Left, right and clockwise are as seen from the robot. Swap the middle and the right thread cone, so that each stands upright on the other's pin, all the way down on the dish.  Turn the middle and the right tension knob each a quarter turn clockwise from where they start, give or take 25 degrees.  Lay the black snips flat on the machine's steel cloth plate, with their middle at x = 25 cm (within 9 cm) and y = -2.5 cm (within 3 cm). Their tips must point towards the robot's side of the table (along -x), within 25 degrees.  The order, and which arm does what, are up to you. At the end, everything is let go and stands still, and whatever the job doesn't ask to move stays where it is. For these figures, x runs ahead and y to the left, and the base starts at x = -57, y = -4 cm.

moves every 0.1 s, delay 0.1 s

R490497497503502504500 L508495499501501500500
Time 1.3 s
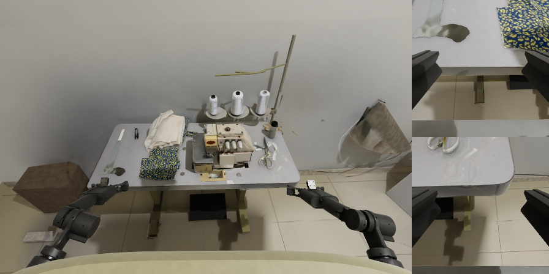C545 R604700371500569572600501500079e606640237 L397696375499567574600500502078e394640240 E500545

R482494493505503509500 L517491499502502500500
R462489488508506517500 L532481497505505499500
R448483484512508523500 L545473496507507499500
R441483481514509526500 L551470495507507499500
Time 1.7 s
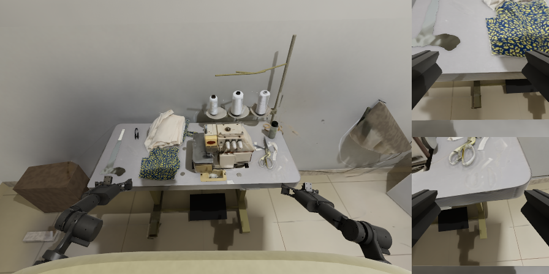C545 R592695369493560580598519494079e602639229 L406689375502563578600500497078e397640237 E500545

R442482481514509526500 L552469495507507498500
R441481481514509527500 L552468495507507498500
R441482482514509527500 L553468495507507499500
R442482482514509526500 L553468495508507499500e507500493
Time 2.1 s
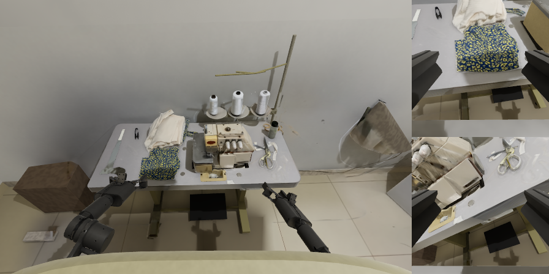C545 R565685362485536592581558491079e597637217 L427675373511554583599499487078e405640231 E500545

R442480483514508525500 L552468494508507498500e501500495
R442479483515508524500 L552469494508508500500
R442478484515508524500 L552469495508508499500
R455483488511506518500 L551469495507507498500
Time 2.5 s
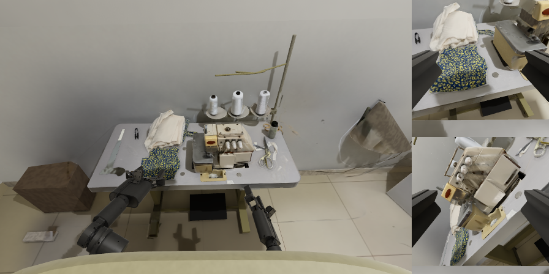C545 R541677354489510599551586497079e594637221 L449662370521543588597499477078e409640229 E500545

R470488493507504512500 L550469495507507499500e504501506
R486495497503501505500 L538477496505505499500e494502510
R497500499 L524487497504504501500
R501502499 L512494499
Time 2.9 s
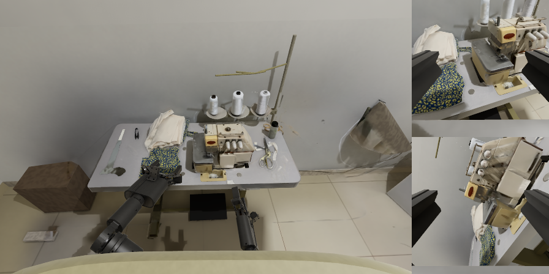C545 R530673352493500600537593503079e583637227 L466651368529535589595499469078e412640229 E500545

R501502499 L505498500
hold
R501502499 L502501499
L502501500
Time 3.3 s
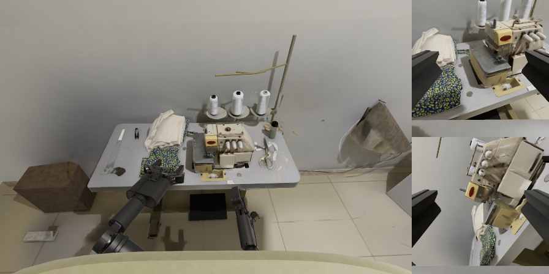C545 R530673352493500600538593503079e584637227 L468650368530534589595500468078e412640230 E500545

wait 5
B504499501
B509497502
B514496503
B517494503
B518493503
B518493503
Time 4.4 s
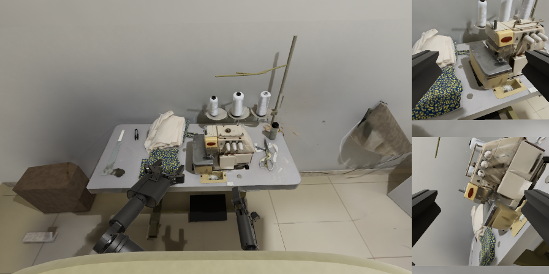C545 R533679348493500600538593503079e586643223 L471655365530534589595500468078e415646227 E500545

B518493503
B518493503
B518493503
B518493503
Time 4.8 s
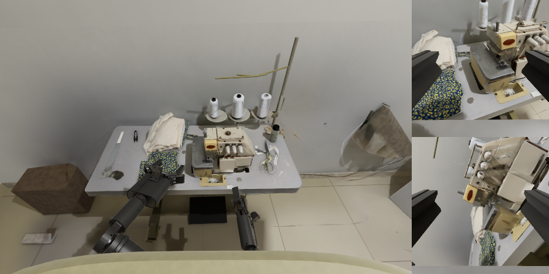C545 R528675354492500600538593503079e582638229 L466651370530534589595500468078e410642232 E500545

B519493503
B519493503
B519493503
B518493504
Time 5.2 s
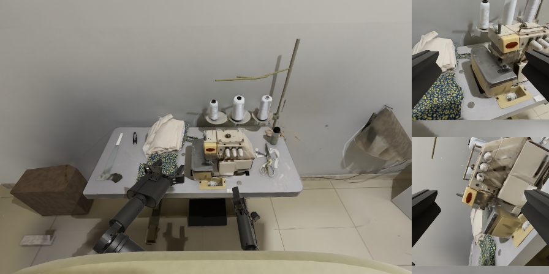C546 R529679349492500600538593503079e583643224 L466656365529534589595500469078e411646226 E500545

B518493504
B518493503
B518493503
B518493503
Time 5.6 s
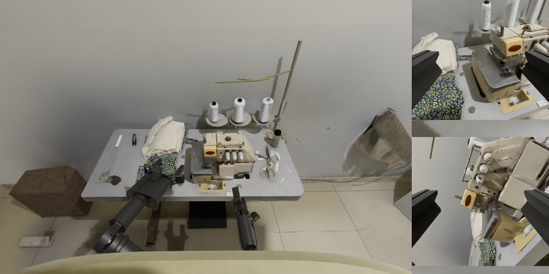C545 R528675348492500600538593503079e582639224 L465652365529534589595500469078e410642226 E500545

B518493503
B518493503
B518493503
B518493503
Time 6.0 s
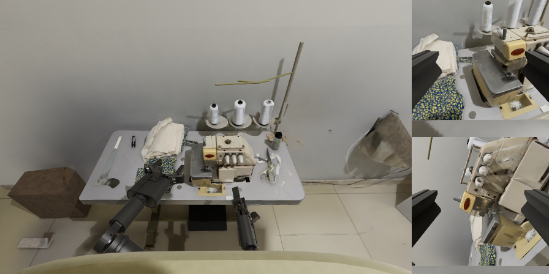C545 R529676349493500600538593503079e581640224 L466653366530534589595500468078e410643228 E500545

B518493503
B518493503
B518493503
B519493503
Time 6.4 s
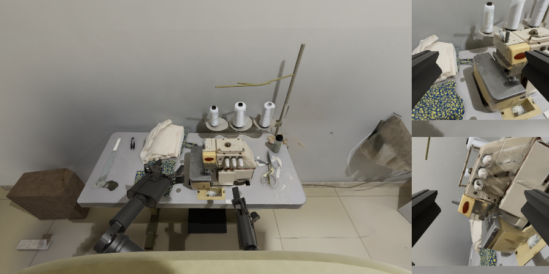C545 R530674350491500600538593503079e585638225 L468650365529534590595500469078e414641226 E500545

B519493503
B519493504
B518493503
B518493503
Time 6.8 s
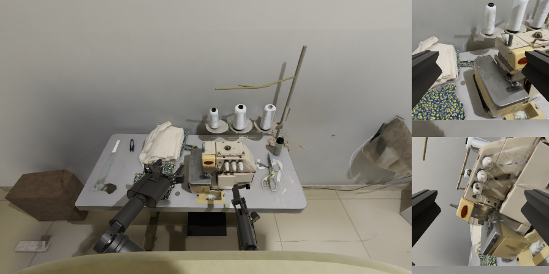C546 R531675348493500600538593503079e583639223 L468652365530534589595500468078e412643226 E500545

B518493503
B518493503
B518493503
B518493503
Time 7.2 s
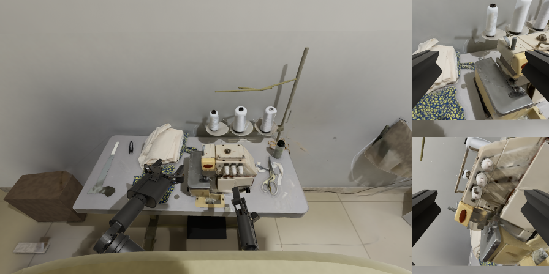C545 R534680351491500600538593504079e590644227 L471657367528534590595500470078e418647227 E500545

B518493503
B518493504
B513494503
B509496502
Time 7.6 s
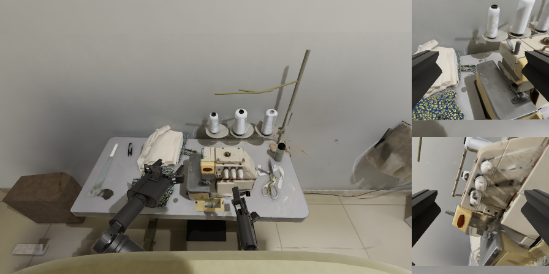C545 R529673351493500600538593503079e581636225 L467649368531534589595500468078e410640230 E500545

B505498501
hold
hold
hold
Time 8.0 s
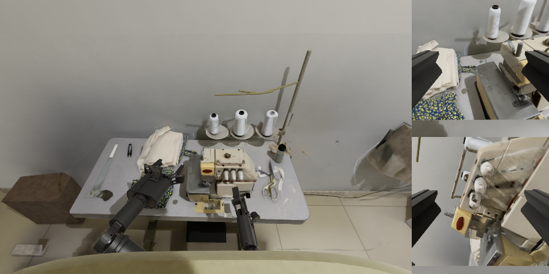C545 R527673349493500600538593503079e580636224 L465649365530534589595500468078e409640227 E500545

hold
R497501511500501500487
R495501522501501501487
R495499527501500501481
R495500528500500500493
R496500524500500500494
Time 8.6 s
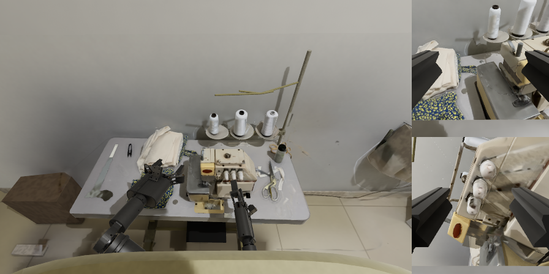C545 R526673357493499600538593503059e577636231 L465649365530534589595500468078e409640227 E500545

R498499519
R500499510
R500499503
hold
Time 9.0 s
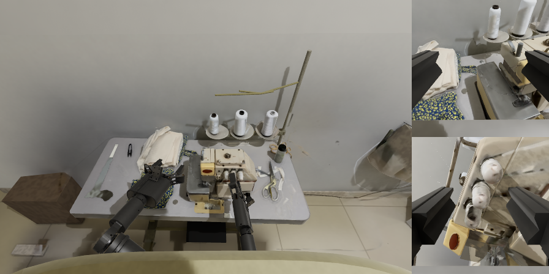C545 R525673364493499600538593504055e575636237 L465649365530534589595500468078e409640227 E500545

hold
R499501499500500500475
R498501497500500500475
R499501498500500500462
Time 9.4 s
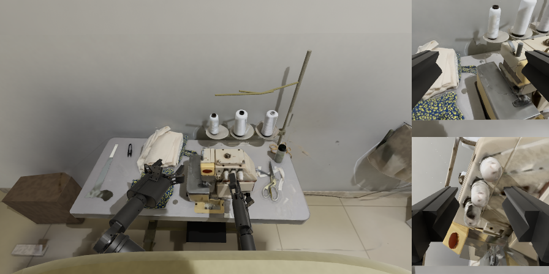C545 R525673363493499600538592503037e575636237 L465649365530534589595500468078e409640227 E500545

R500500500500500500481
R500500500500500500491
R500501500500500500495
R500500500500500500495
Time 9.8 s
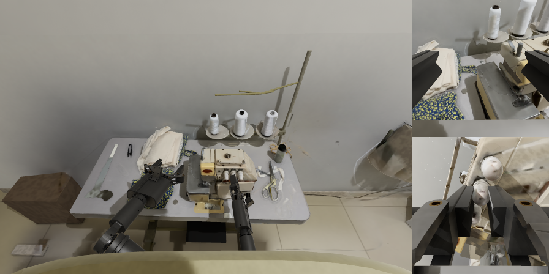C545 R525673363493499600538592504014e575636237 L465649365530534589595500468078e409640227 E500545

R500500500500500500495
R500500500498500522490
R500500500497500545490
R500500500496500550490
R500500500496500549490
R501501500498500527514
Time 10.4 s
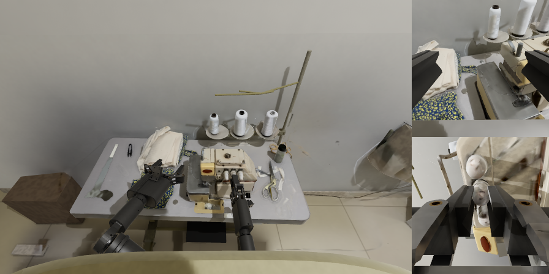C545 R525673363494500600475597499014e576636238 L465649365530534589595500468078e409640227 E500545

R501500500500500505512
R500500500500500500511
hold
hold
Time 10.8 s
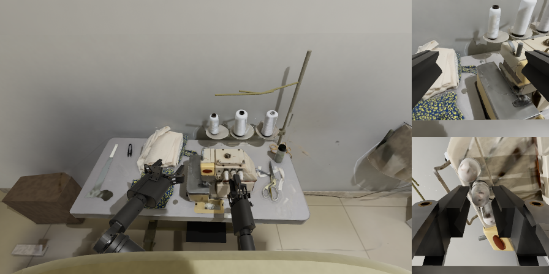C545 R525673363494500600461592498024e577636238 L465649365530534589595500468078e409640227 E500545

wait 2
R500500500502500477500
R500500500503500455500
R500501500503500450500
R500500500504500450500
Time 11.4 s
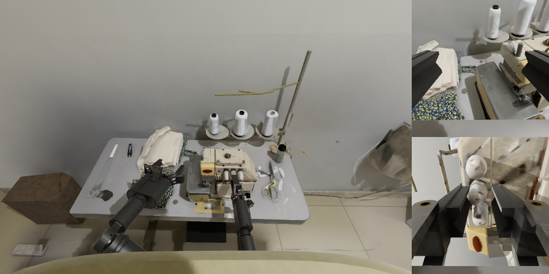C545 R525674363493500600505600500024e576636237 L465649365530534589595500468078e409640227 E500545

R500500500502500473484
R500500500500500496484
R500500499500500500490
R500500500500500500495
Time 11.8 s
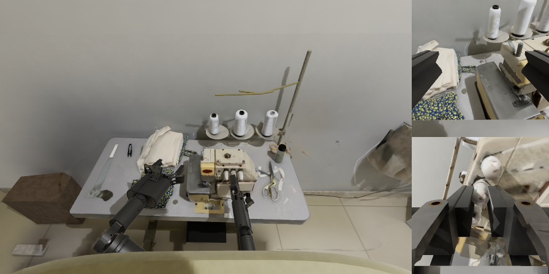C545 R525673363493499600538592503014e574636235 L465649365530534589595500468078e409640227 E500545

R500500500500500500494
R500501500500500500494
R500501500499500523490
R500500500497500545490
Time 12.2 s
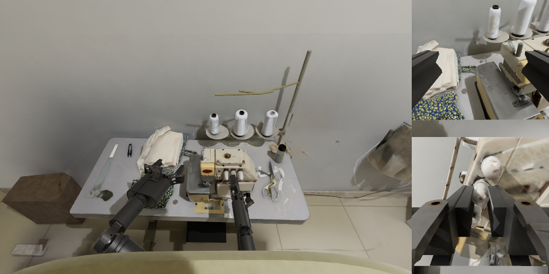C545 R525673363493499600531595503014e575636236 L465649365530534589595500468078e409640227 E500545

R500500500496500549490
R501500500496500550490
R500500500498500528533
R500501500500500505533
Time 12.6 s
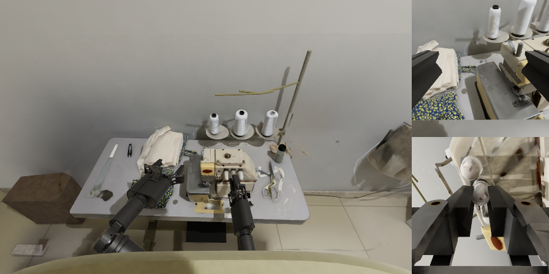C545 R525673363493499600463593498016e576636238 L465649365530534589595500468078e409640227 E500545

R501501500500500500528
R500499501500500500509
R500500500
hold
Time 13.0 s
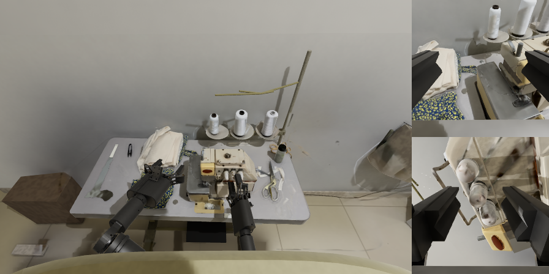C545 R525674363493500600461592498045e577636238 L465649365530534589595500468078e409640227 E500545

hold
R502500500500501493500
R504500500501501486500
R509500500502500476506e508502498
R511500500502500467506e510502495
R513501500502500466509
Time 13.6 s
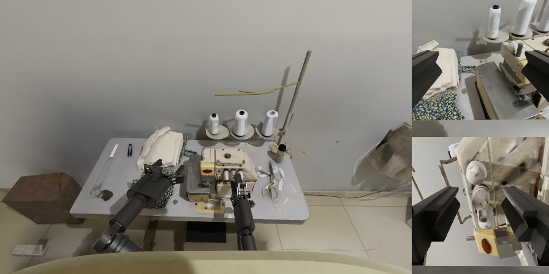C545 R527673363494500600489599500047e578636237 L465649365530534589595500468078e409640227 E500545

R512501500502500465506
R510501500502500474506
R506501499501500483500
R503500500501500491500
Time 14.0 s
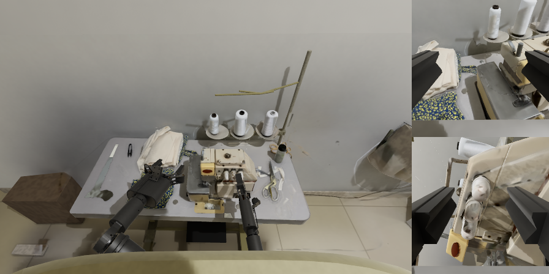C545 R531673363494499600533594503053e580637234 L465649365530534589595500468078e409640227 E500545

hold
hold
hold
hold
R502500500499499500476
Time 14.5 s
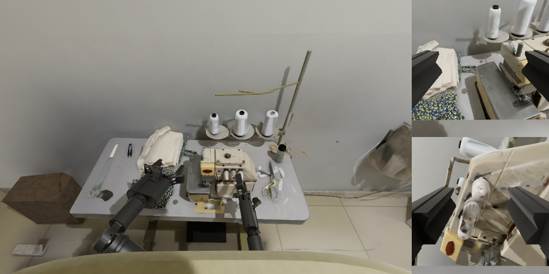C545 R532673363494499600538592503054e580637234 L465649365530534589595500468078e409640227 E500545

R503499501499499500476
R502499501500500500460
R500500501500500500479
R500500500500500500492
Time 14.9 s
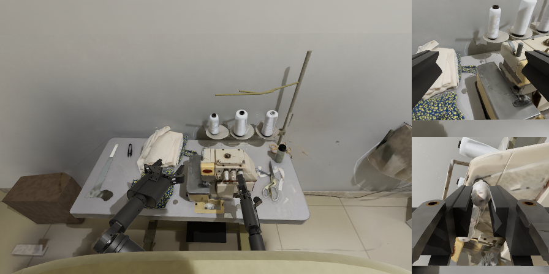C545 R532673363493500600537593503015e582637233 L465649365530534589595500468078e409640227 E500545

R500500500500500500495
R500500500500500500495
R501500500500500500495
R501500500498500523490
R500501500497500545490
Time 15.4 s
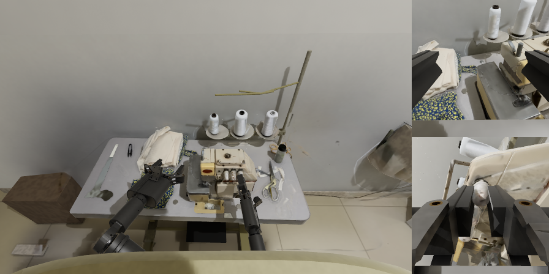C545 R532673363493500600531595502014e582637234 L465649365530534589595500468078e409640227 E500545

R500501500497500550490
R500500500496500550490
R501500501498500527514
R501500501500500505512
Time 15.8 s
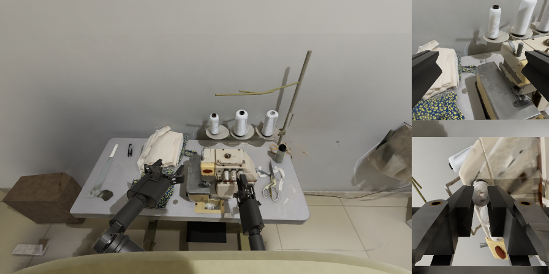C545 R532673363493500600463593498014e585638236 L465649365530534589595500468078e409640227 E500545

R500500500500500500511
hold
hold
hold
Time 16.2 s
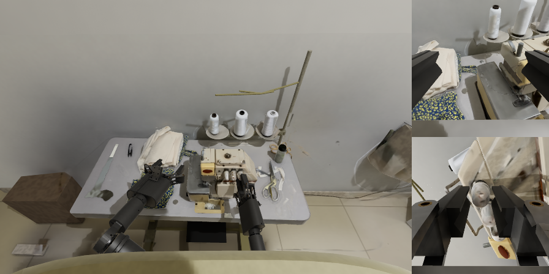C545 R533673363493500600461592498024e585638237 L465649365530534589595500468078e409640227 E500545

hold
R500500500502500477500
R500500500503500455500
R500501500503500450500
R500500499503500450500
R500500499502500473484
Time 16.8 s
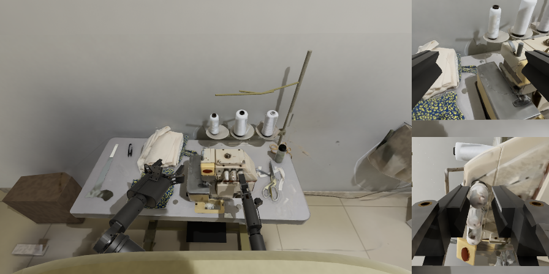C545 R533673363493500600525597502024e583638235 L465649365530534589595500468078e409640227 E500545

R500501500500500496484
R500500501500500500490
R500500500500500500494
R500500500500500500494
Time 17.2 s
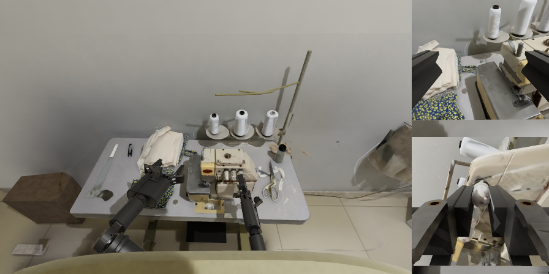C545 R533673363493500600538592503015e582637234 L465649365530534589595500468078e409640227 E500545

R500500500500500500494
R500501500498500522490
R500501500497500545490
R501500500497500550490
R501499500497500550490e504500504
R501499501498500528532e500500500
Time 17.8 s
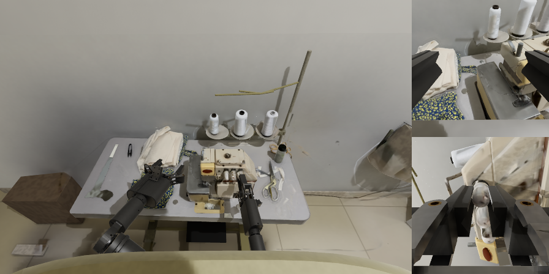C545 R532673363493499600475597499015e584638236 L465649365530534589595500468078e409640227 E500545

R499500500499500505532
R500500500500500500528
R500500500500500500509
hold
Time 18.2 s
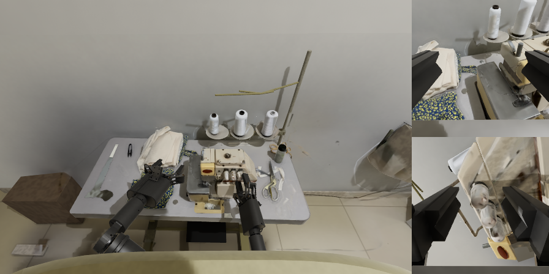C545 R533673363493500600461592497045e584638235 L465649365530534589595500468078e409640227 E500545

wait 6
R500499490500500500507
R501499480500500500507
R502499480500499498510
R502496485500499496507
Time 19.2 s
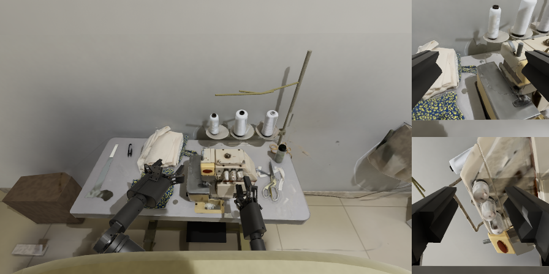C545 R533673359493500600462592497050e585638232 L465649365530534589595500468078e409640227 E500545

R501493491500498486508
R500491496500496478506
R500486498500494471509
R500481498500493465507
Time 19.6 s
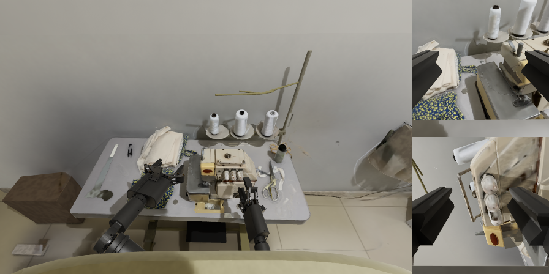C545 R533669355488502599487599497058e589638224 L465649365530534589595500468078e409640227 E500545

R501480498500493464509
R501481498500493464507
R501481498500493464510
R501480498500493464507
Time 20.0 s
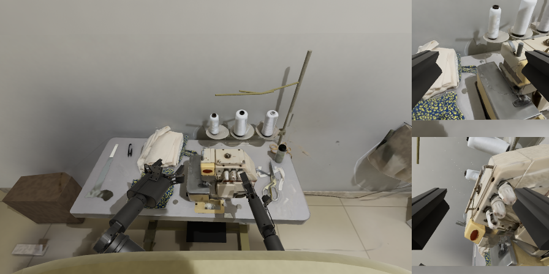C545 R533660355481510598543590499067e588636213 L465649365530534589595500468078e409640227 E500545

R500483500500494466509
R499487502500494469506
R497491506501493477505
R496493509501493483500
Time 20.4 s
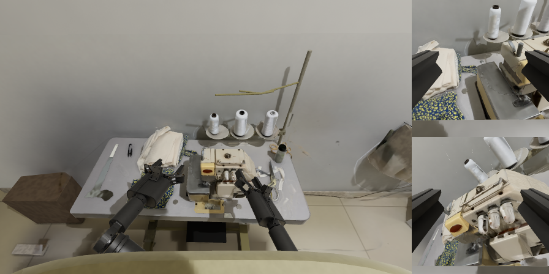C545 R533653356478519596580560506074e577632207 L465649365530534589595500468078e409640227 E500545

R489494520502486478500
R483494529504480473500
R483495535505478471500
R482496536504478471500
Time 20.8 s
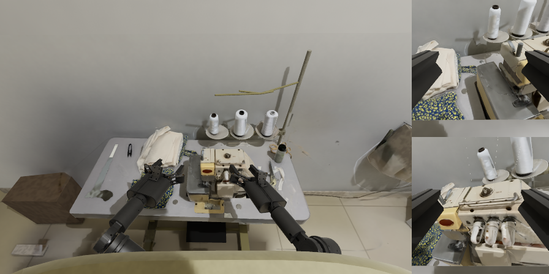C545 R526650367462527589592523532075e584637223 L465649365530534589595500468078e409640227 E500545

R487496528503484478500
R492496519503490486500
R496499508501495494500
R500499502
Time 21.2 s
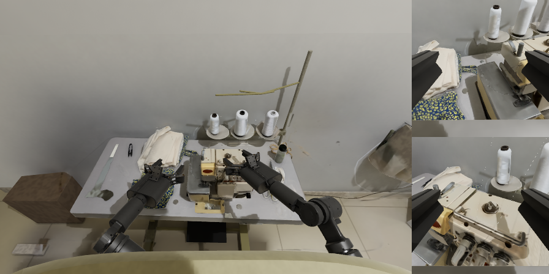C545 R522650375455533583588501548075e593639241 L465649365530534589595500468078e409640227 E500545

Re496500499
hold
hold
hold
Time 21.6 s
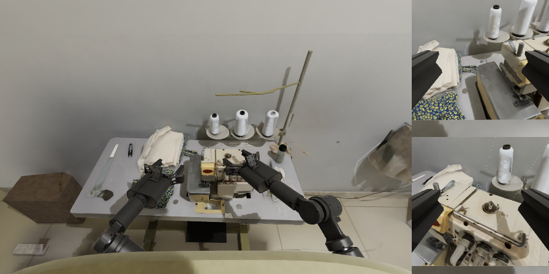C545 R522650375454534582587500549075e593638242 L465649365530534589595500468078e409640227 E500545

hold
B505496498
B509494495
B513492494
B516490493
B517490492
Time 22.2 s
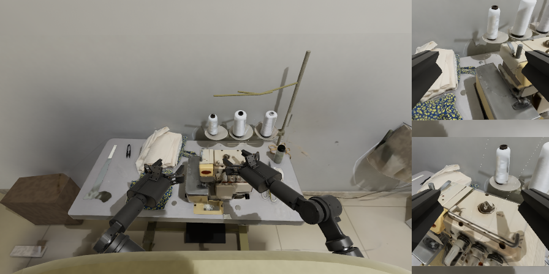C546 R526652374454534582587500549075e598641242 L469652365530534589595500469078e414642226 E500545

B517490492
B517490492
B517490492
B517490492
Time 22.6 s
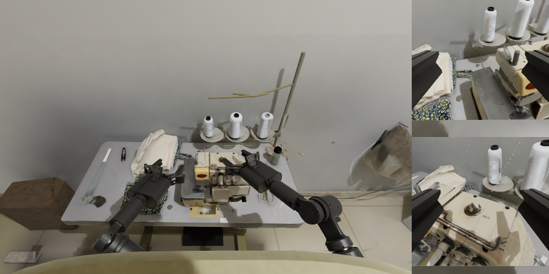C545 R523648376455534582588500548075e594636243 L466647367530534589595500468078e409637229 E500545

B517490492
B517490492
B517490492
B517490492
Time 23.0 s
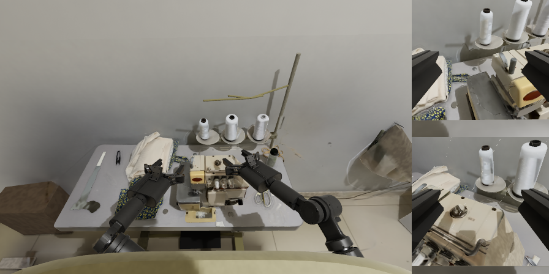C545 R527653377454534582587501548075e598641245 L470652368530534589595500468078e414642230 E500545

B517490492
B517490493
B517490493
B517490492
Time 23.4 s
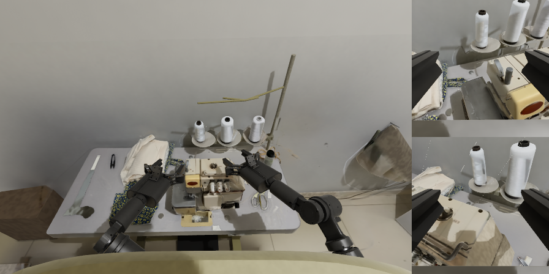C546 R526655376453534582587501550075e599643244 L470654366529534589595500469078e415644227 E500545

B517490492
B517490492
B518490492
B518490492
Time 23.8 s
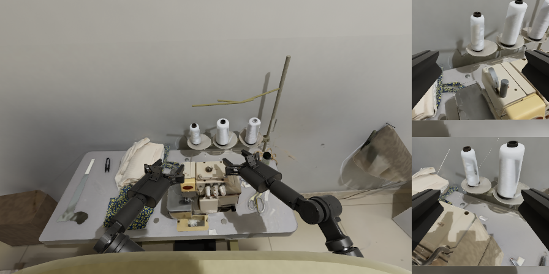C545 R524654375454534582588501548075e595642243 L467653366530534589595500468078e410643228 E500545

B518490492
B517489492
B517489492
B517490492
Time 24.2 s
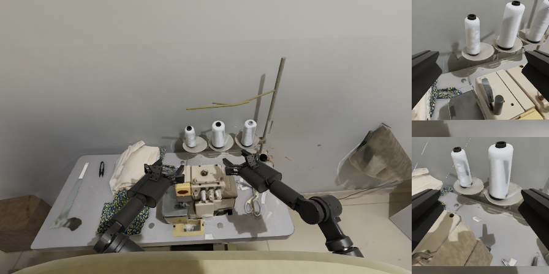C545 R528653374453534582587501549075e600641243 L471652365529534589595500469078e416643226 E500545

B517490492
B517490492
B517490493
B517490493
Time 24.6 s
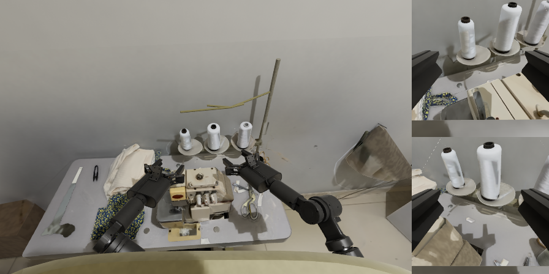C545 R526650378454534582587501549075e598639246 L469650368529534589595500469078e414640229 E500545

B517490492
B517490492
B517490492
B517490492
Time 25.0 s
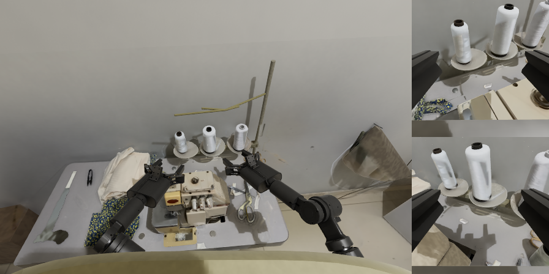C545 R522647376454534582588501548075e593636244 L465646367530534589595500468078e409637229 E500545

B517490492
B518490492
B518490492
B518490492
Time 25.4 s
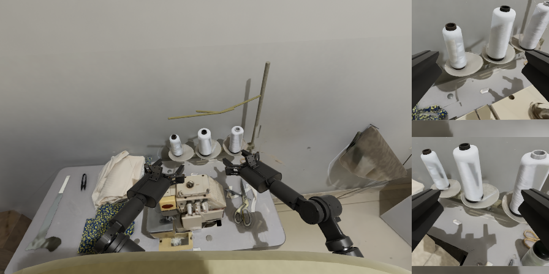C544 R524651377454534582587501549075e595639245 L467650368530534589595500468078e411641229 E500545

B517490492
B517490492
B517490493
B517490493
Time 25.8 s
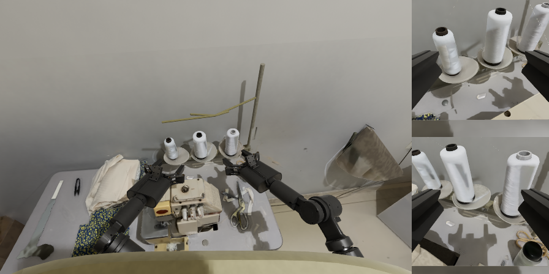C545 R526650377454534582587501549075e597638245 L469649368530534589595500468078e413640229 E500545

B517490492
B517490492
B517490492
B518490492
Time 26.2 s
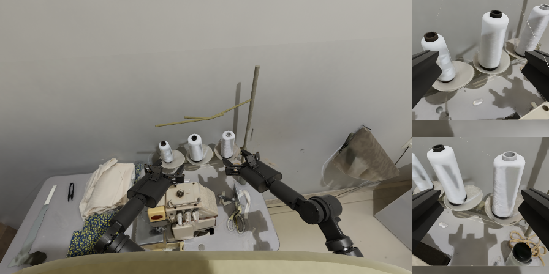C545 R523648378454534582587501549075e595637246 L466648369530534589595500468078e411638230 E500545

B518490492
B518490492
B517490492
B517490492
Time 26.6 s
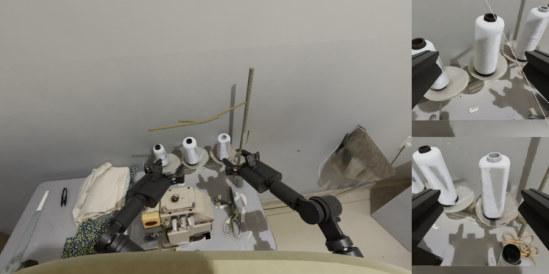C545 R524653375454534582587501549075e595641242 L467652365530534589595500468078e411642227 E500545

B517490492
B513493495
B509495497
B505497498
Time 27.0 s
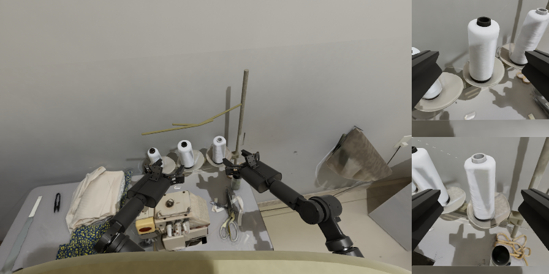C545 R523648376454534582587501549075e594636244 L466647366530534589595500469078e410638228 E500545

hold
hold
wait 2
R496508506 L502507506
R493516511 L504515513499500500500
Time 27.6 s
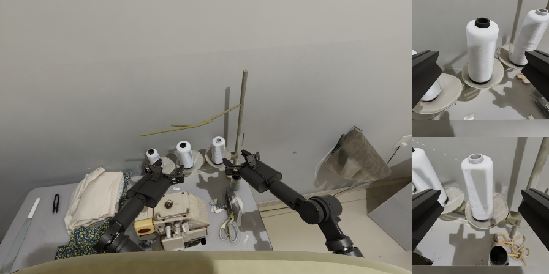C545 R522648376454534582587501549075e594636245 L466648366530534589595500468078e410638229 E500545

R488529522 L508528526497500500500e498501529
R483539531 L512538536497500500500e500500539
R484531531 L511530536
R485520528 L509521532
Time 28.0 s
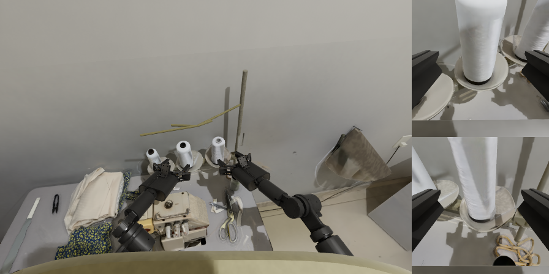C545 R517662386454535582587501549075e593634254 L469661377530538588595499468078e411637239 E500545

R485513527 L510514530
R484511528 L510512530e504494534
R486507525 L510508526e499494532
R489505521 L507506523
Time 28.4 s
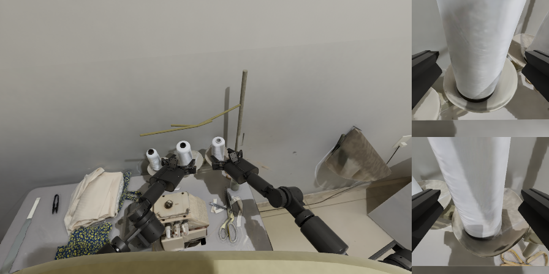C545 R510669398454534582587501549075e590629268 L475668391530537588595498468078e415635251 E500545

R494502512500500499467 L503503512500500501464
R498499504500500499467 L501499504500500500464
R499500500500500500475 L501499500500500500472
R500500500500500500485 L500500500500500500483
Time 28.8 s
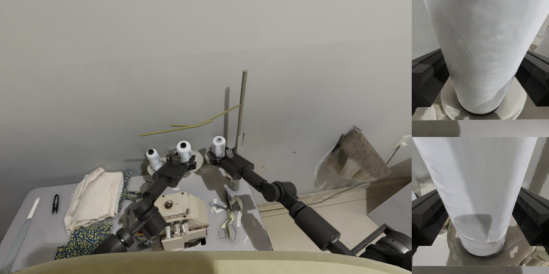C545 R508669401454534582587500549058e589627273 L475669394530538588595500468060e416634256 E500545

R500499500500500500485 L500500500500500500483
R500500500500500500485 L500500500500500500483
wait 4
R500489498 L501490499
R500478497 L501480498
R500464495 L501470496
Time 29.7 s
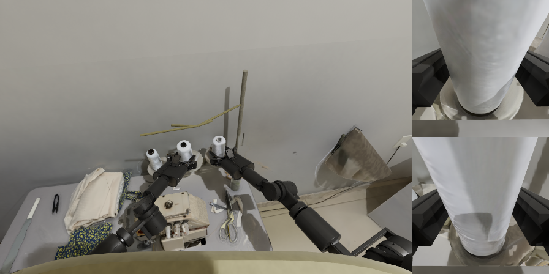C545 R508667400454535582587500549058e587627271 L476666394530538588595499468060e415634256 E500545

R501453493 L500463495e477499514
R501450493 L500460494e478498517
R501450493 L499460495
R506465490500499501490 L502462495
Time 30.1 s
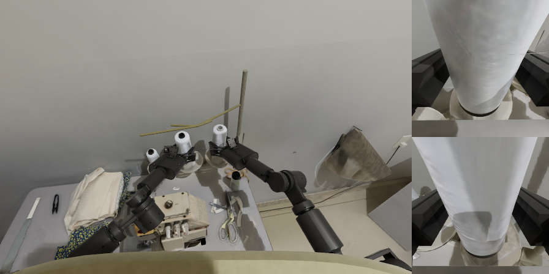C545 R508647398454535582587499550058e582630265 L475651392529538588595499469060e408634261 E500545

R511481486500497501490 L503464496
R530494480501493500490 L515479500500502500490e498493519
R546500475501490500490 L528491504500505501490e501491523
R559504481500488500490 L541497507500507502490
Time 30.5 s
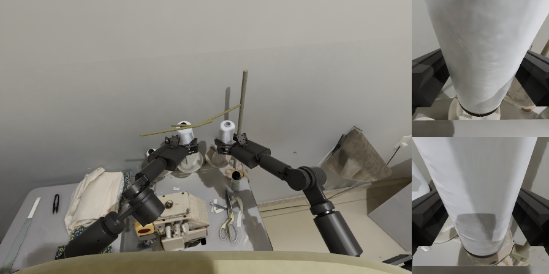C545 R517639391448533578583501555058e594631263 L480639391532538587594499466060e408631267 E500545

R563503489499488500490 L550498509500508501490
R550502495499491500490 L555497510501509501490
R534500497500494500490 L554497510501508501490
R515500498 L546498508500507501490e515481526
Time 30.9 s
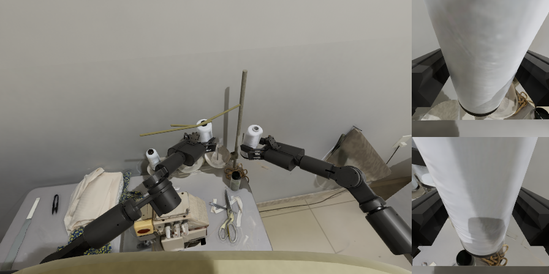C545 R539641386436534569574500567058e625625265 L500640395540539583590502456060e415626277 E500545

R505500500 L539500507500506501490e510481524
L521514508500504501490
L507528506
L500538506499500501490
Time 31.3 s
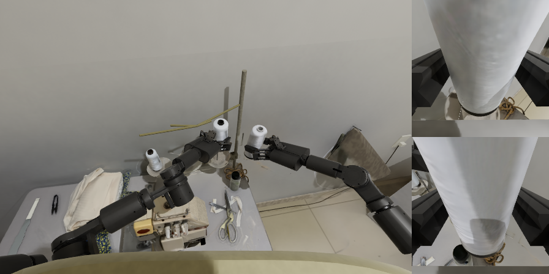C545 R542641386435534568573500569058e629624265 L513644398546540579586502449060e420620284 E500545

L500542506498500501490
L500540505
L501536504499500501490e505494505
L501524502e500493509
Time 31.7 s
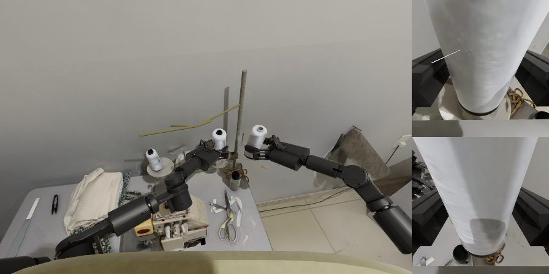C545 R541641386435534568573500569058e629624265 L513662400545543578586501450060e423620282 E500545

L499515502
L500509502
L500509502
L501505501e498496506
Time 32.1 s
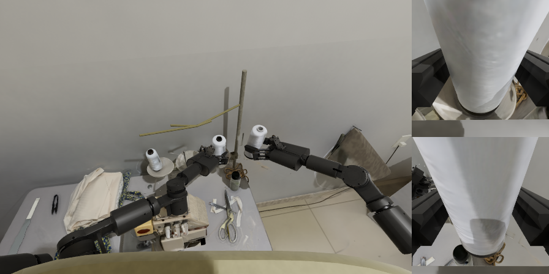C545 R542641386435534568573500569058e629624265 L513669401545543578586502449060e424618284 E500545

Le496497506
hold
hold
hold
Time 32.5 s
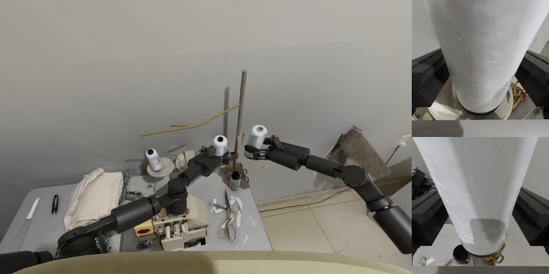C545 R542641386435534568573500569058e629624265 L514669400546543578586501449060e424617285 E500545

L500500500500500500519
L500500500500500500519
L500500500500500501516
L500500500500500500507
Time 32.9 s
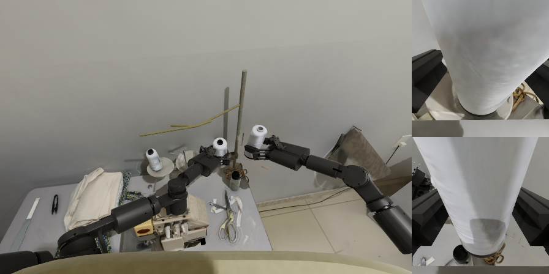C545 R542641386435534568573500569058e629624265 L514669400545543578586502449073e424617285 E500545

hold
hold
hold
L495495491
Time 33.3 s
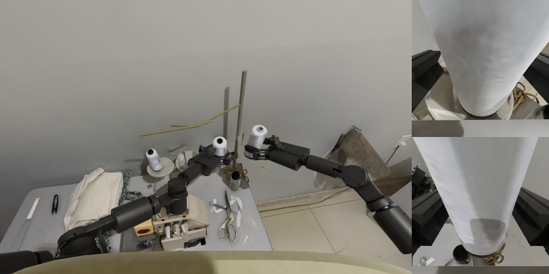C545 R542641386435534568573500569058e629624265 L514668401546543578586502449076e423618285 E500545

L489491482
L477487467
L466482456
R491500496500501500490 L454488456499496499500
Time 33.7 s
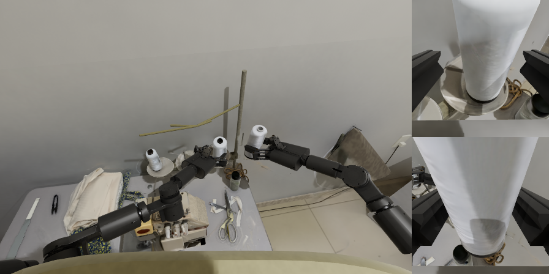C545 R541641386435534568573500569058e628624265 L507660392546541579586502449076e413624279 E500545

R481500492 L444493463501491499500e472529445
R463500485500503500490 L441495467501490499500e482527436
R449499479500505500490 L440496468500489498500
R442498480501504499490 L439497471501490498500
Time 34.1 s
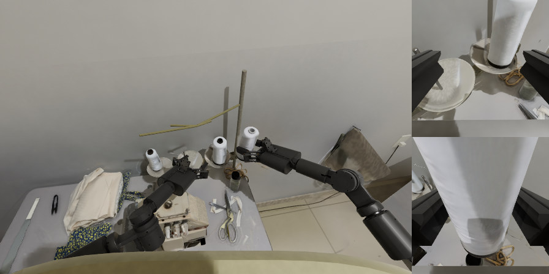C545 R530640382438534571575501566058e620628262 L485657376537540584591501459076e399634259 E500545

R440498483500503499490 L438498474502490498500
R437499487 L435503479499488500500e485505452
R436498491500500499490 L434505485497486501500e493502460
R439497501 L433509491495484500500
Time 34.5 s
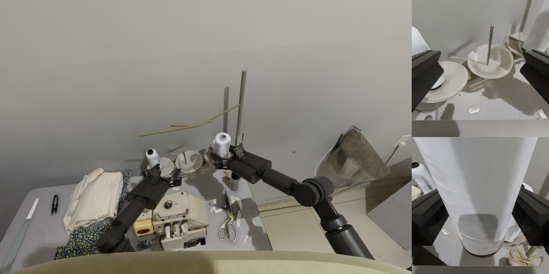C545 R505640375441535573577499563058e594633257 L458656367523539589597500475076e390637241 E500545

R441497509501500499490 L433510495495484500500
R448497521 L433511497495484500500
R454497530 L433512497494485501500
R463497530 L434513495494486500500
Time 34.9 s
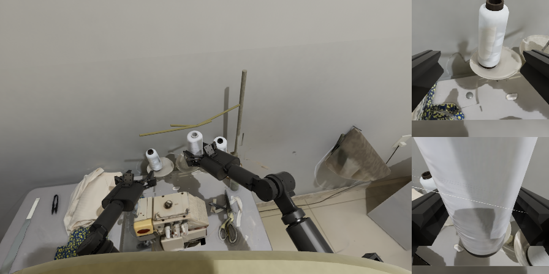C545 R481640380441535573577498563058e574628262 L429660365501546589600499499076e387637232 E500545

R471499527e486479533 L434513494494487500500
R484514518e501487525 L435515491492490499496
R494527511 L436516489491493498500
R498539507 L435516488491494498493
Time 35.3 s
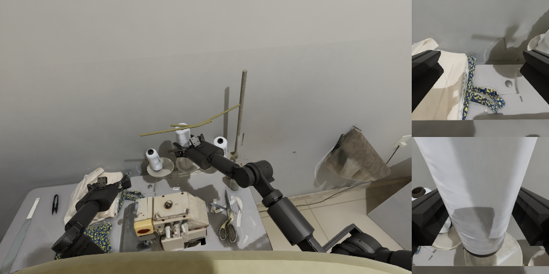C545 R471644390441534573578498563058e568621273 L402667361487555582599499516075e377634231 E500545

R500540506 L437514488492494498495
R501536507 L436516487491494498493
R501535506 L436516487490494498495e462474498
R501522506 L436515487491493498493e470476496
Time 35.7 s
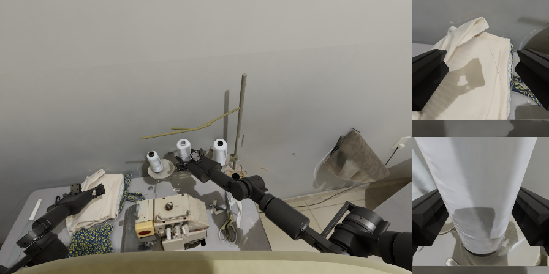C545 R476674391441535572577499564058e578621283 L376683353481567571596499527064e362629228 E500545

R500509505 L437516487491493497500
R499507503 L435516487492494498500
R499508502 L436515487492494498500
R499503501 L438516486492494498500
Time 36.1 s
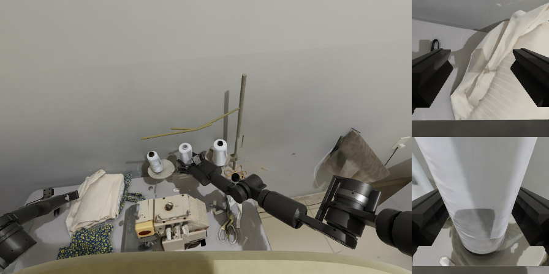C545 R476678392441535573577499564058e576614290 L353690348479576562594498535061e350620227 E500545

R499498500 L438515488492494498500
L454511491494496498495
L469505495496497499495e492488505
L486502497e499497502
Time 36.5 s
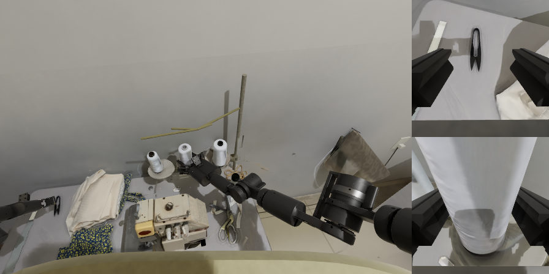C545 R476679392441535572577498564058e575612291 L331696342477582552591500542058e341609229 E500545

L496501499
hold
hold
hold
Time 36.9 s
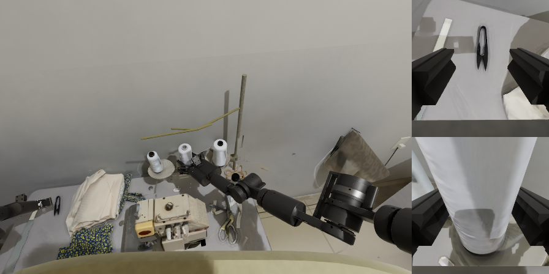C545 R476679392441535572577498564058e575612291 L329697342476583550591500542055e341609230 E500545

hold
R500500500499500500521 L497509507
R500500500500500500521 L494519513500501500500
R500500500500500500518 L492530522501503500492
R500500500500500500507 L490538528501503500492
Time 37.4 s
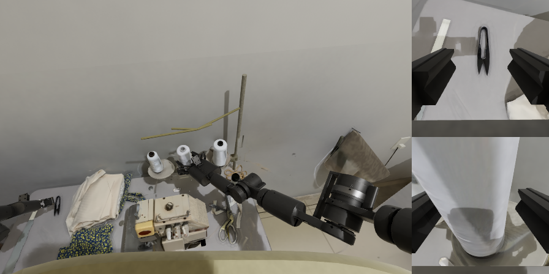C545 R476678392441535572577498564073e575612291 L327703345477583551591501541055e342611234 E500545

L493534525501502499490
L495525521
R506495492 L496519516
R513492483 L497516513
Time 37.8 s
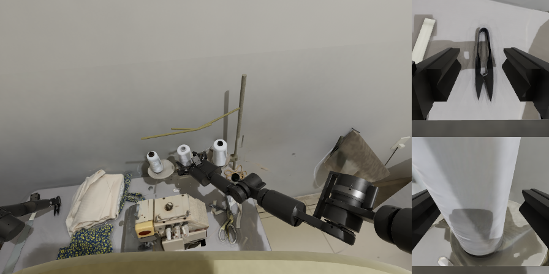C545 R475677391440534572576497565076e576615288 L323717354478583552592500539044e347615244 E500545

R527493474497502502500 L498508508
R531490466 L500501503
R536488466499502501500
R537488467500502501500
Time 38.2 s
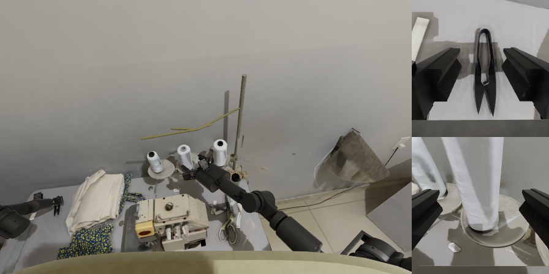C545 R485671381440534573577499564076e585633266 L322720357478583552592500539044e349617248 E500545

R546484471502503503500e535518456
R554482473504505505500e546513459
R543487480504504504500
R529492487503503502500
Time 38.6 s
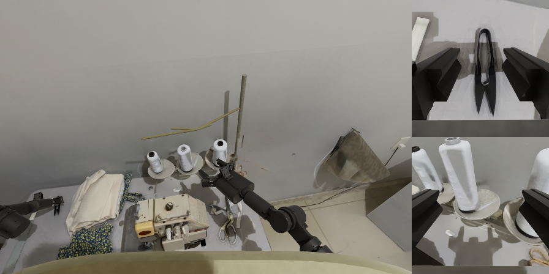C545 R507663369443528578581500559076e598641247 L322720357478583552592500539044e349617248 E500545

R514496494
R504500498
hold
hold
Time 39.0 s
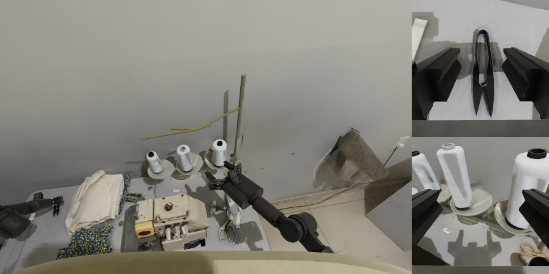C545 R510662367444526579581500558076e602641243 L322720357478583552592500539044e349617248 E500545

hold
L500501500
L501503500
L501503500
L501503500500501500500
L501503500
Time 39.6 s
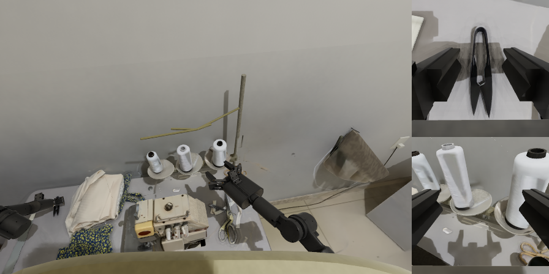C545 R510662367444526579581500558076e602641243 L323721357479583552592499539044e349617248 E500545

L501504499
L500503500
L500503500
L500503500
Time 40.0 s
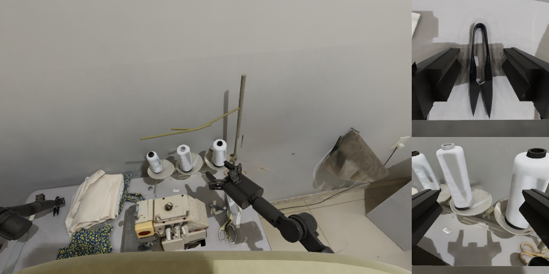C545 R510662367444526579581500558076e602641243 L323723356479583552592499538044e350618249 E500545

L500504500
L500500500
L500500500
L499505499
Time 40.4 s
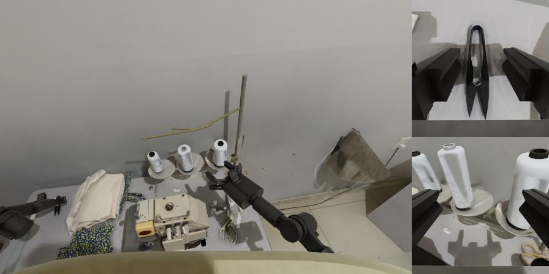C545 R510662367444526579581500558076e602641243 L324722358480582553592498538044e350618249 E500545

hold
L499505499
L499505498
L500500499
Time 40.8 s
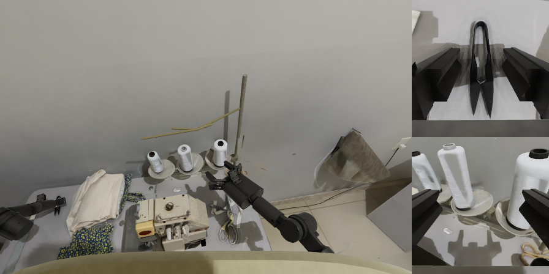C545 R510662367444526579581500558076e602641243 L324722357480582553592498538044e350618249 E500545

L500500500500500500500 B500500500
L500500500
hold
hold
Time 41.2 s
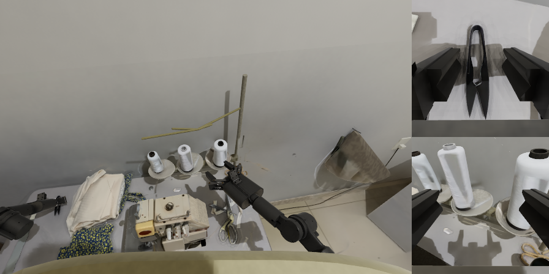C545 R510662367444526579581500558076e602641243 L324722358480582554592498538044e350618249 E500545

hold
hold
L500500500499500500460
L500500500499500500460
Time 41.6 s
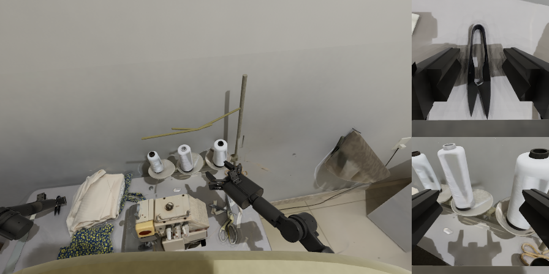C545 R510662367444526579581500558076e602641243 L324722357480582553592498538038e350618249 E500545

L500499501500500500468
L501500499500500500487
L500499499500500500488
L500500500500500500488
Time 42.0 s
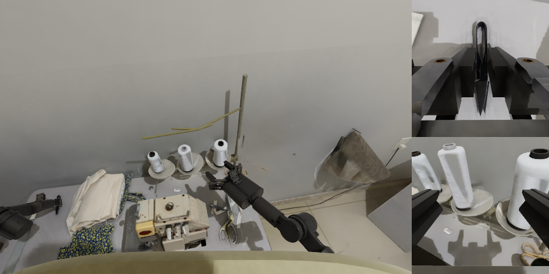C545 R510662367444526579581500558076e602641243 L323722357479582553593499538012e350618249 E500545

L500500500500500500488
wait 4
L504490498
L508480496
L513465494
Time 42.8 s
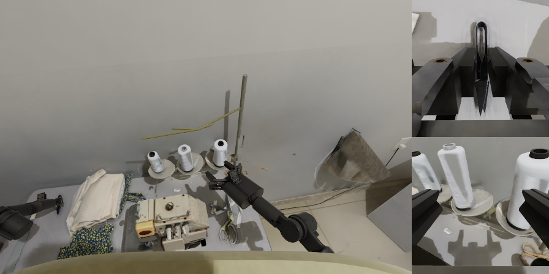C545 R510662367444526579581500558076e602641243 L326720357480582553592498538012e349617247 E500545

L516454491
L521452488
L525455485
L534467480
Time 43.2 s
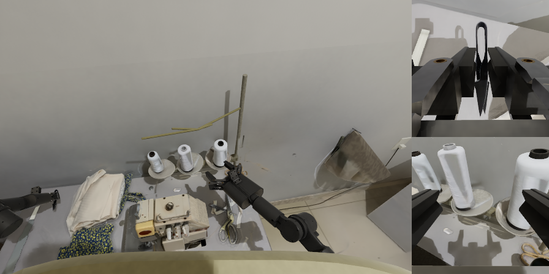C545 R510662367444526579581500558076e602641243 L334701353480582553592498538012e344613239 E500545

L541478476500502500490
L546490473
L547497473499502500490e519521480
L549501473499503500490
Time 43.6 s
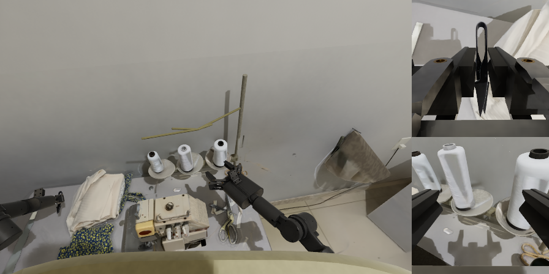C545 R510662367444526579581500558076e603641243 L351692344480582554593499536012e345614231 E500545

L548503475
L528499484
L529496483500502501490e428392600
L542497477e433405600
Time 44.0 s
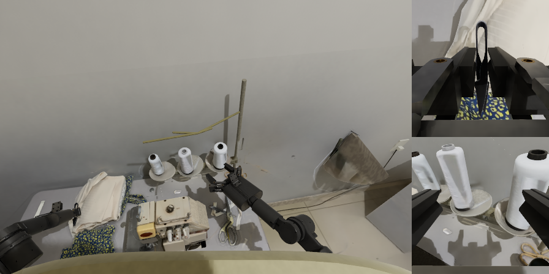C545 R506665367444526579581500558076e600640244 L366698336483583553594497534012e348620227 E500545

R500506500 L536499457499503504490e466436567
R501504500 L535501450498503505490e501479522
R501503500 L545499465499504503490
R501504500 L551498474500502499490
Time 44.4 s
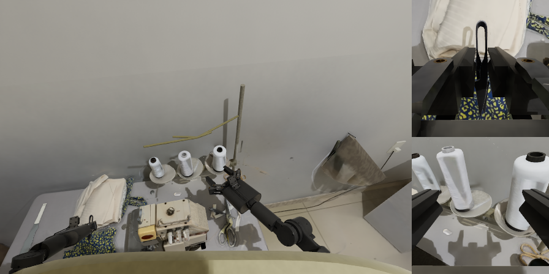C545 R505671368444526579582500557076e601641247 L383704325483583554595500530012e337611248 E500545

R501506500 L551499474
R501506500 L550499473500502500490e537534481
R501506500 L551500476500505500490
R501505500 L553502478500507499490
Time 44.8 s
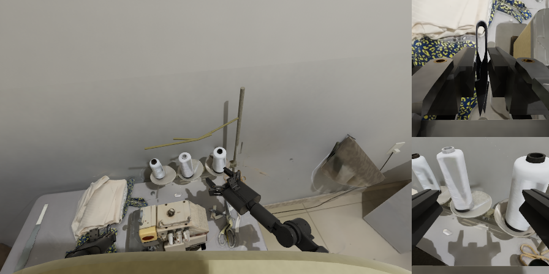C545 R506672368445526579582500557076e602639248 L404703317485582555597500526012e351625244 E500545

R500503500 L554503484500511499490e538523469
L555504488500515500490e533517474
L543504493500512499490
L530503496500509499490
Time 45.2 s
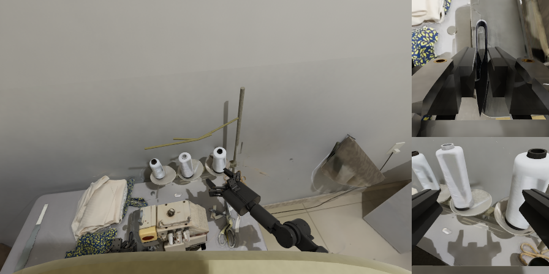C545 R506673368445526579582500557076e602639249 L429705310497583556600498507012e366634233 E500545

L514501499500505500490e510503490
L504499500e506501490
hold
hold
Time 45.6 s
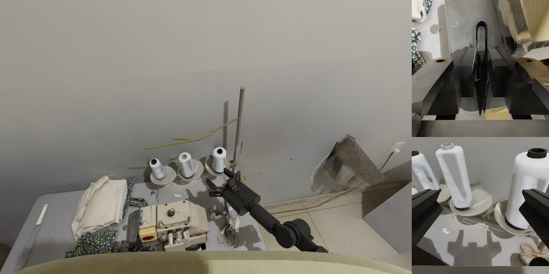C545 R506673368445526579582500557076e602639249 L431706310499583556600500502012e369636230 E500545

hold
L500501500
L500503500
Le509502482
L500502500e513502476
L501504498
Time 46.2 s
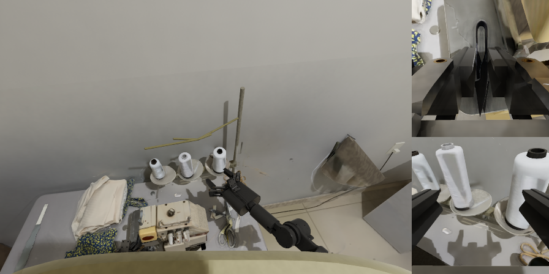C545 R506673368445526579582500557076e602638249 L431707310499582557600500502012e370636227 E500545

L500502499
L500502500e511501483
L500503501e515501478
L501502498
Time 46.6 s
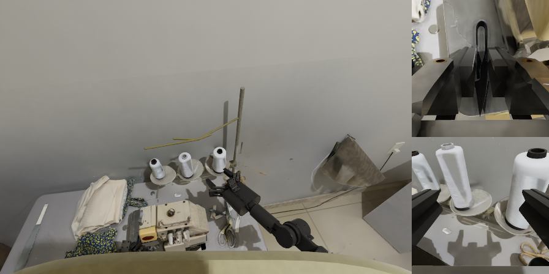C545 R506673368445526579582500557076e602638249 L431708310499582557600500502012e374636221 E500545

L500502499
L500503500e509500488
L500500500
L500500500
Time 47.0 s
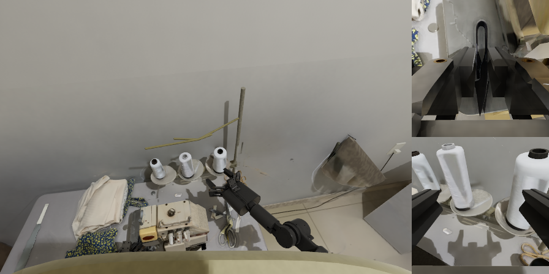C545 R506673368445526579582500557076e602638249 L432708310499582557600499502012e377636217 E500545

hold
L500499500
L500499498
hold
L500499500
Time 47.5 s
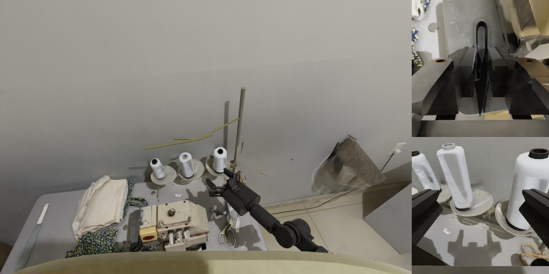C545 R506673368445526579582500557076e602638249 L432708310499582557600499502012e378637216 E500545

L500498500e502500497
L500498500500500500522
L500499500500500500522
L500500500500500500520
L500500499500500500506
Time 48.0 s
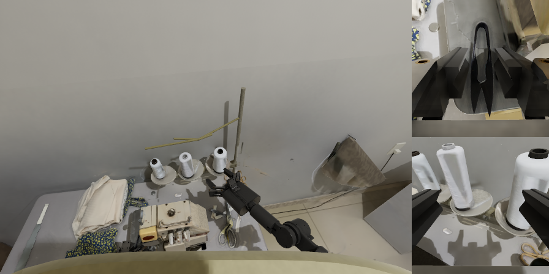C545 R506673368445526579582500557076e602638249 L431708310499582557600500502030e378637215 E500545

hold
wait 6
L498490497
L497481493
L479481492505500500500
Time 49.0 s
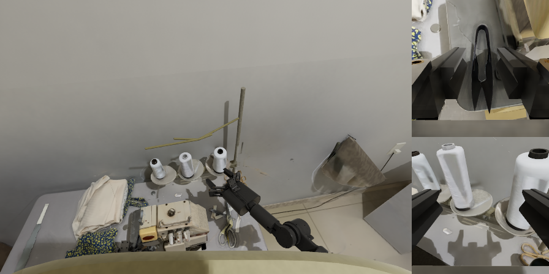C545 R506673368445526579582500557076e602638249 L431705309499582557600499502032e376635216 E500545

L462483492510500501500e424467531
L455486498510503505500
R501498501 L471489495507502501500
L484495498504501500500e479486505
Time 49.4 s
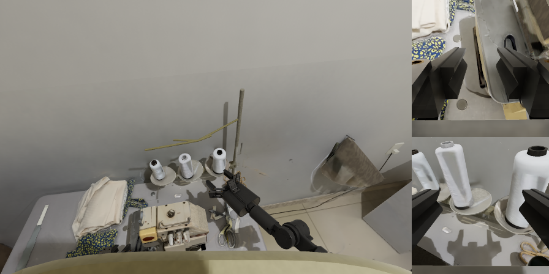C545 R506675369445526580582500557076e602638250 L418700307499575566600500502032e356628223 E500545

L495498500
L501500499
hold
hold
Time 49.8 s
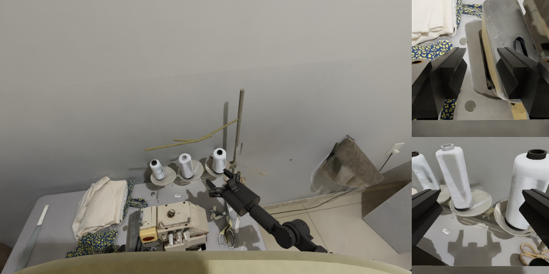C545 R506674369445526580582500557076e602638250 L415700307499574568600500501032e351624224 E500545

hold
hold
hold
hold
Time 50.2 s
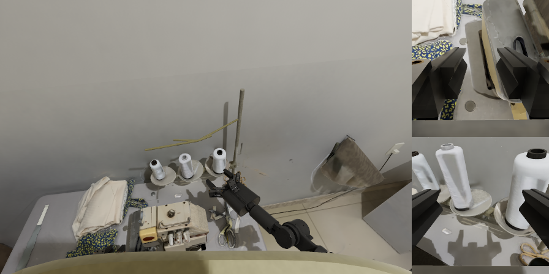C545 R506675369445526580582500557076e602638250 L415700307499574568600500501032e351625224 E500545

hold
hold
hold
hold
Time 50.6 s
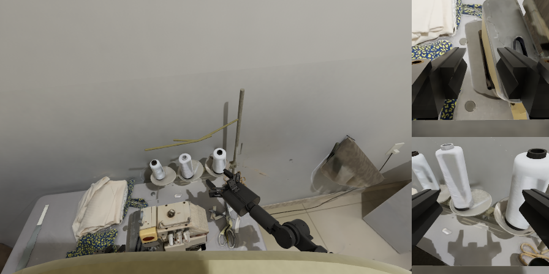C545 R506675369445526580582500557076e602638250 L416700307499574568600500501032e351625224 E500545

hold
hold
hold
hold
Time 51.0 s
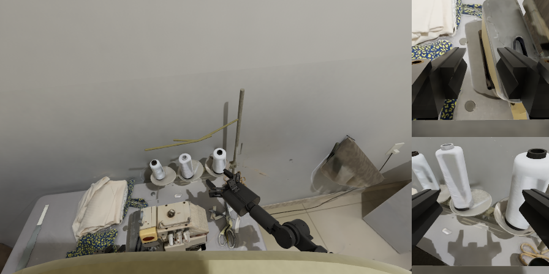C545 R506675369445526580582500557076e602638250 L416700307499574568600500501032e351625224 E500545

done
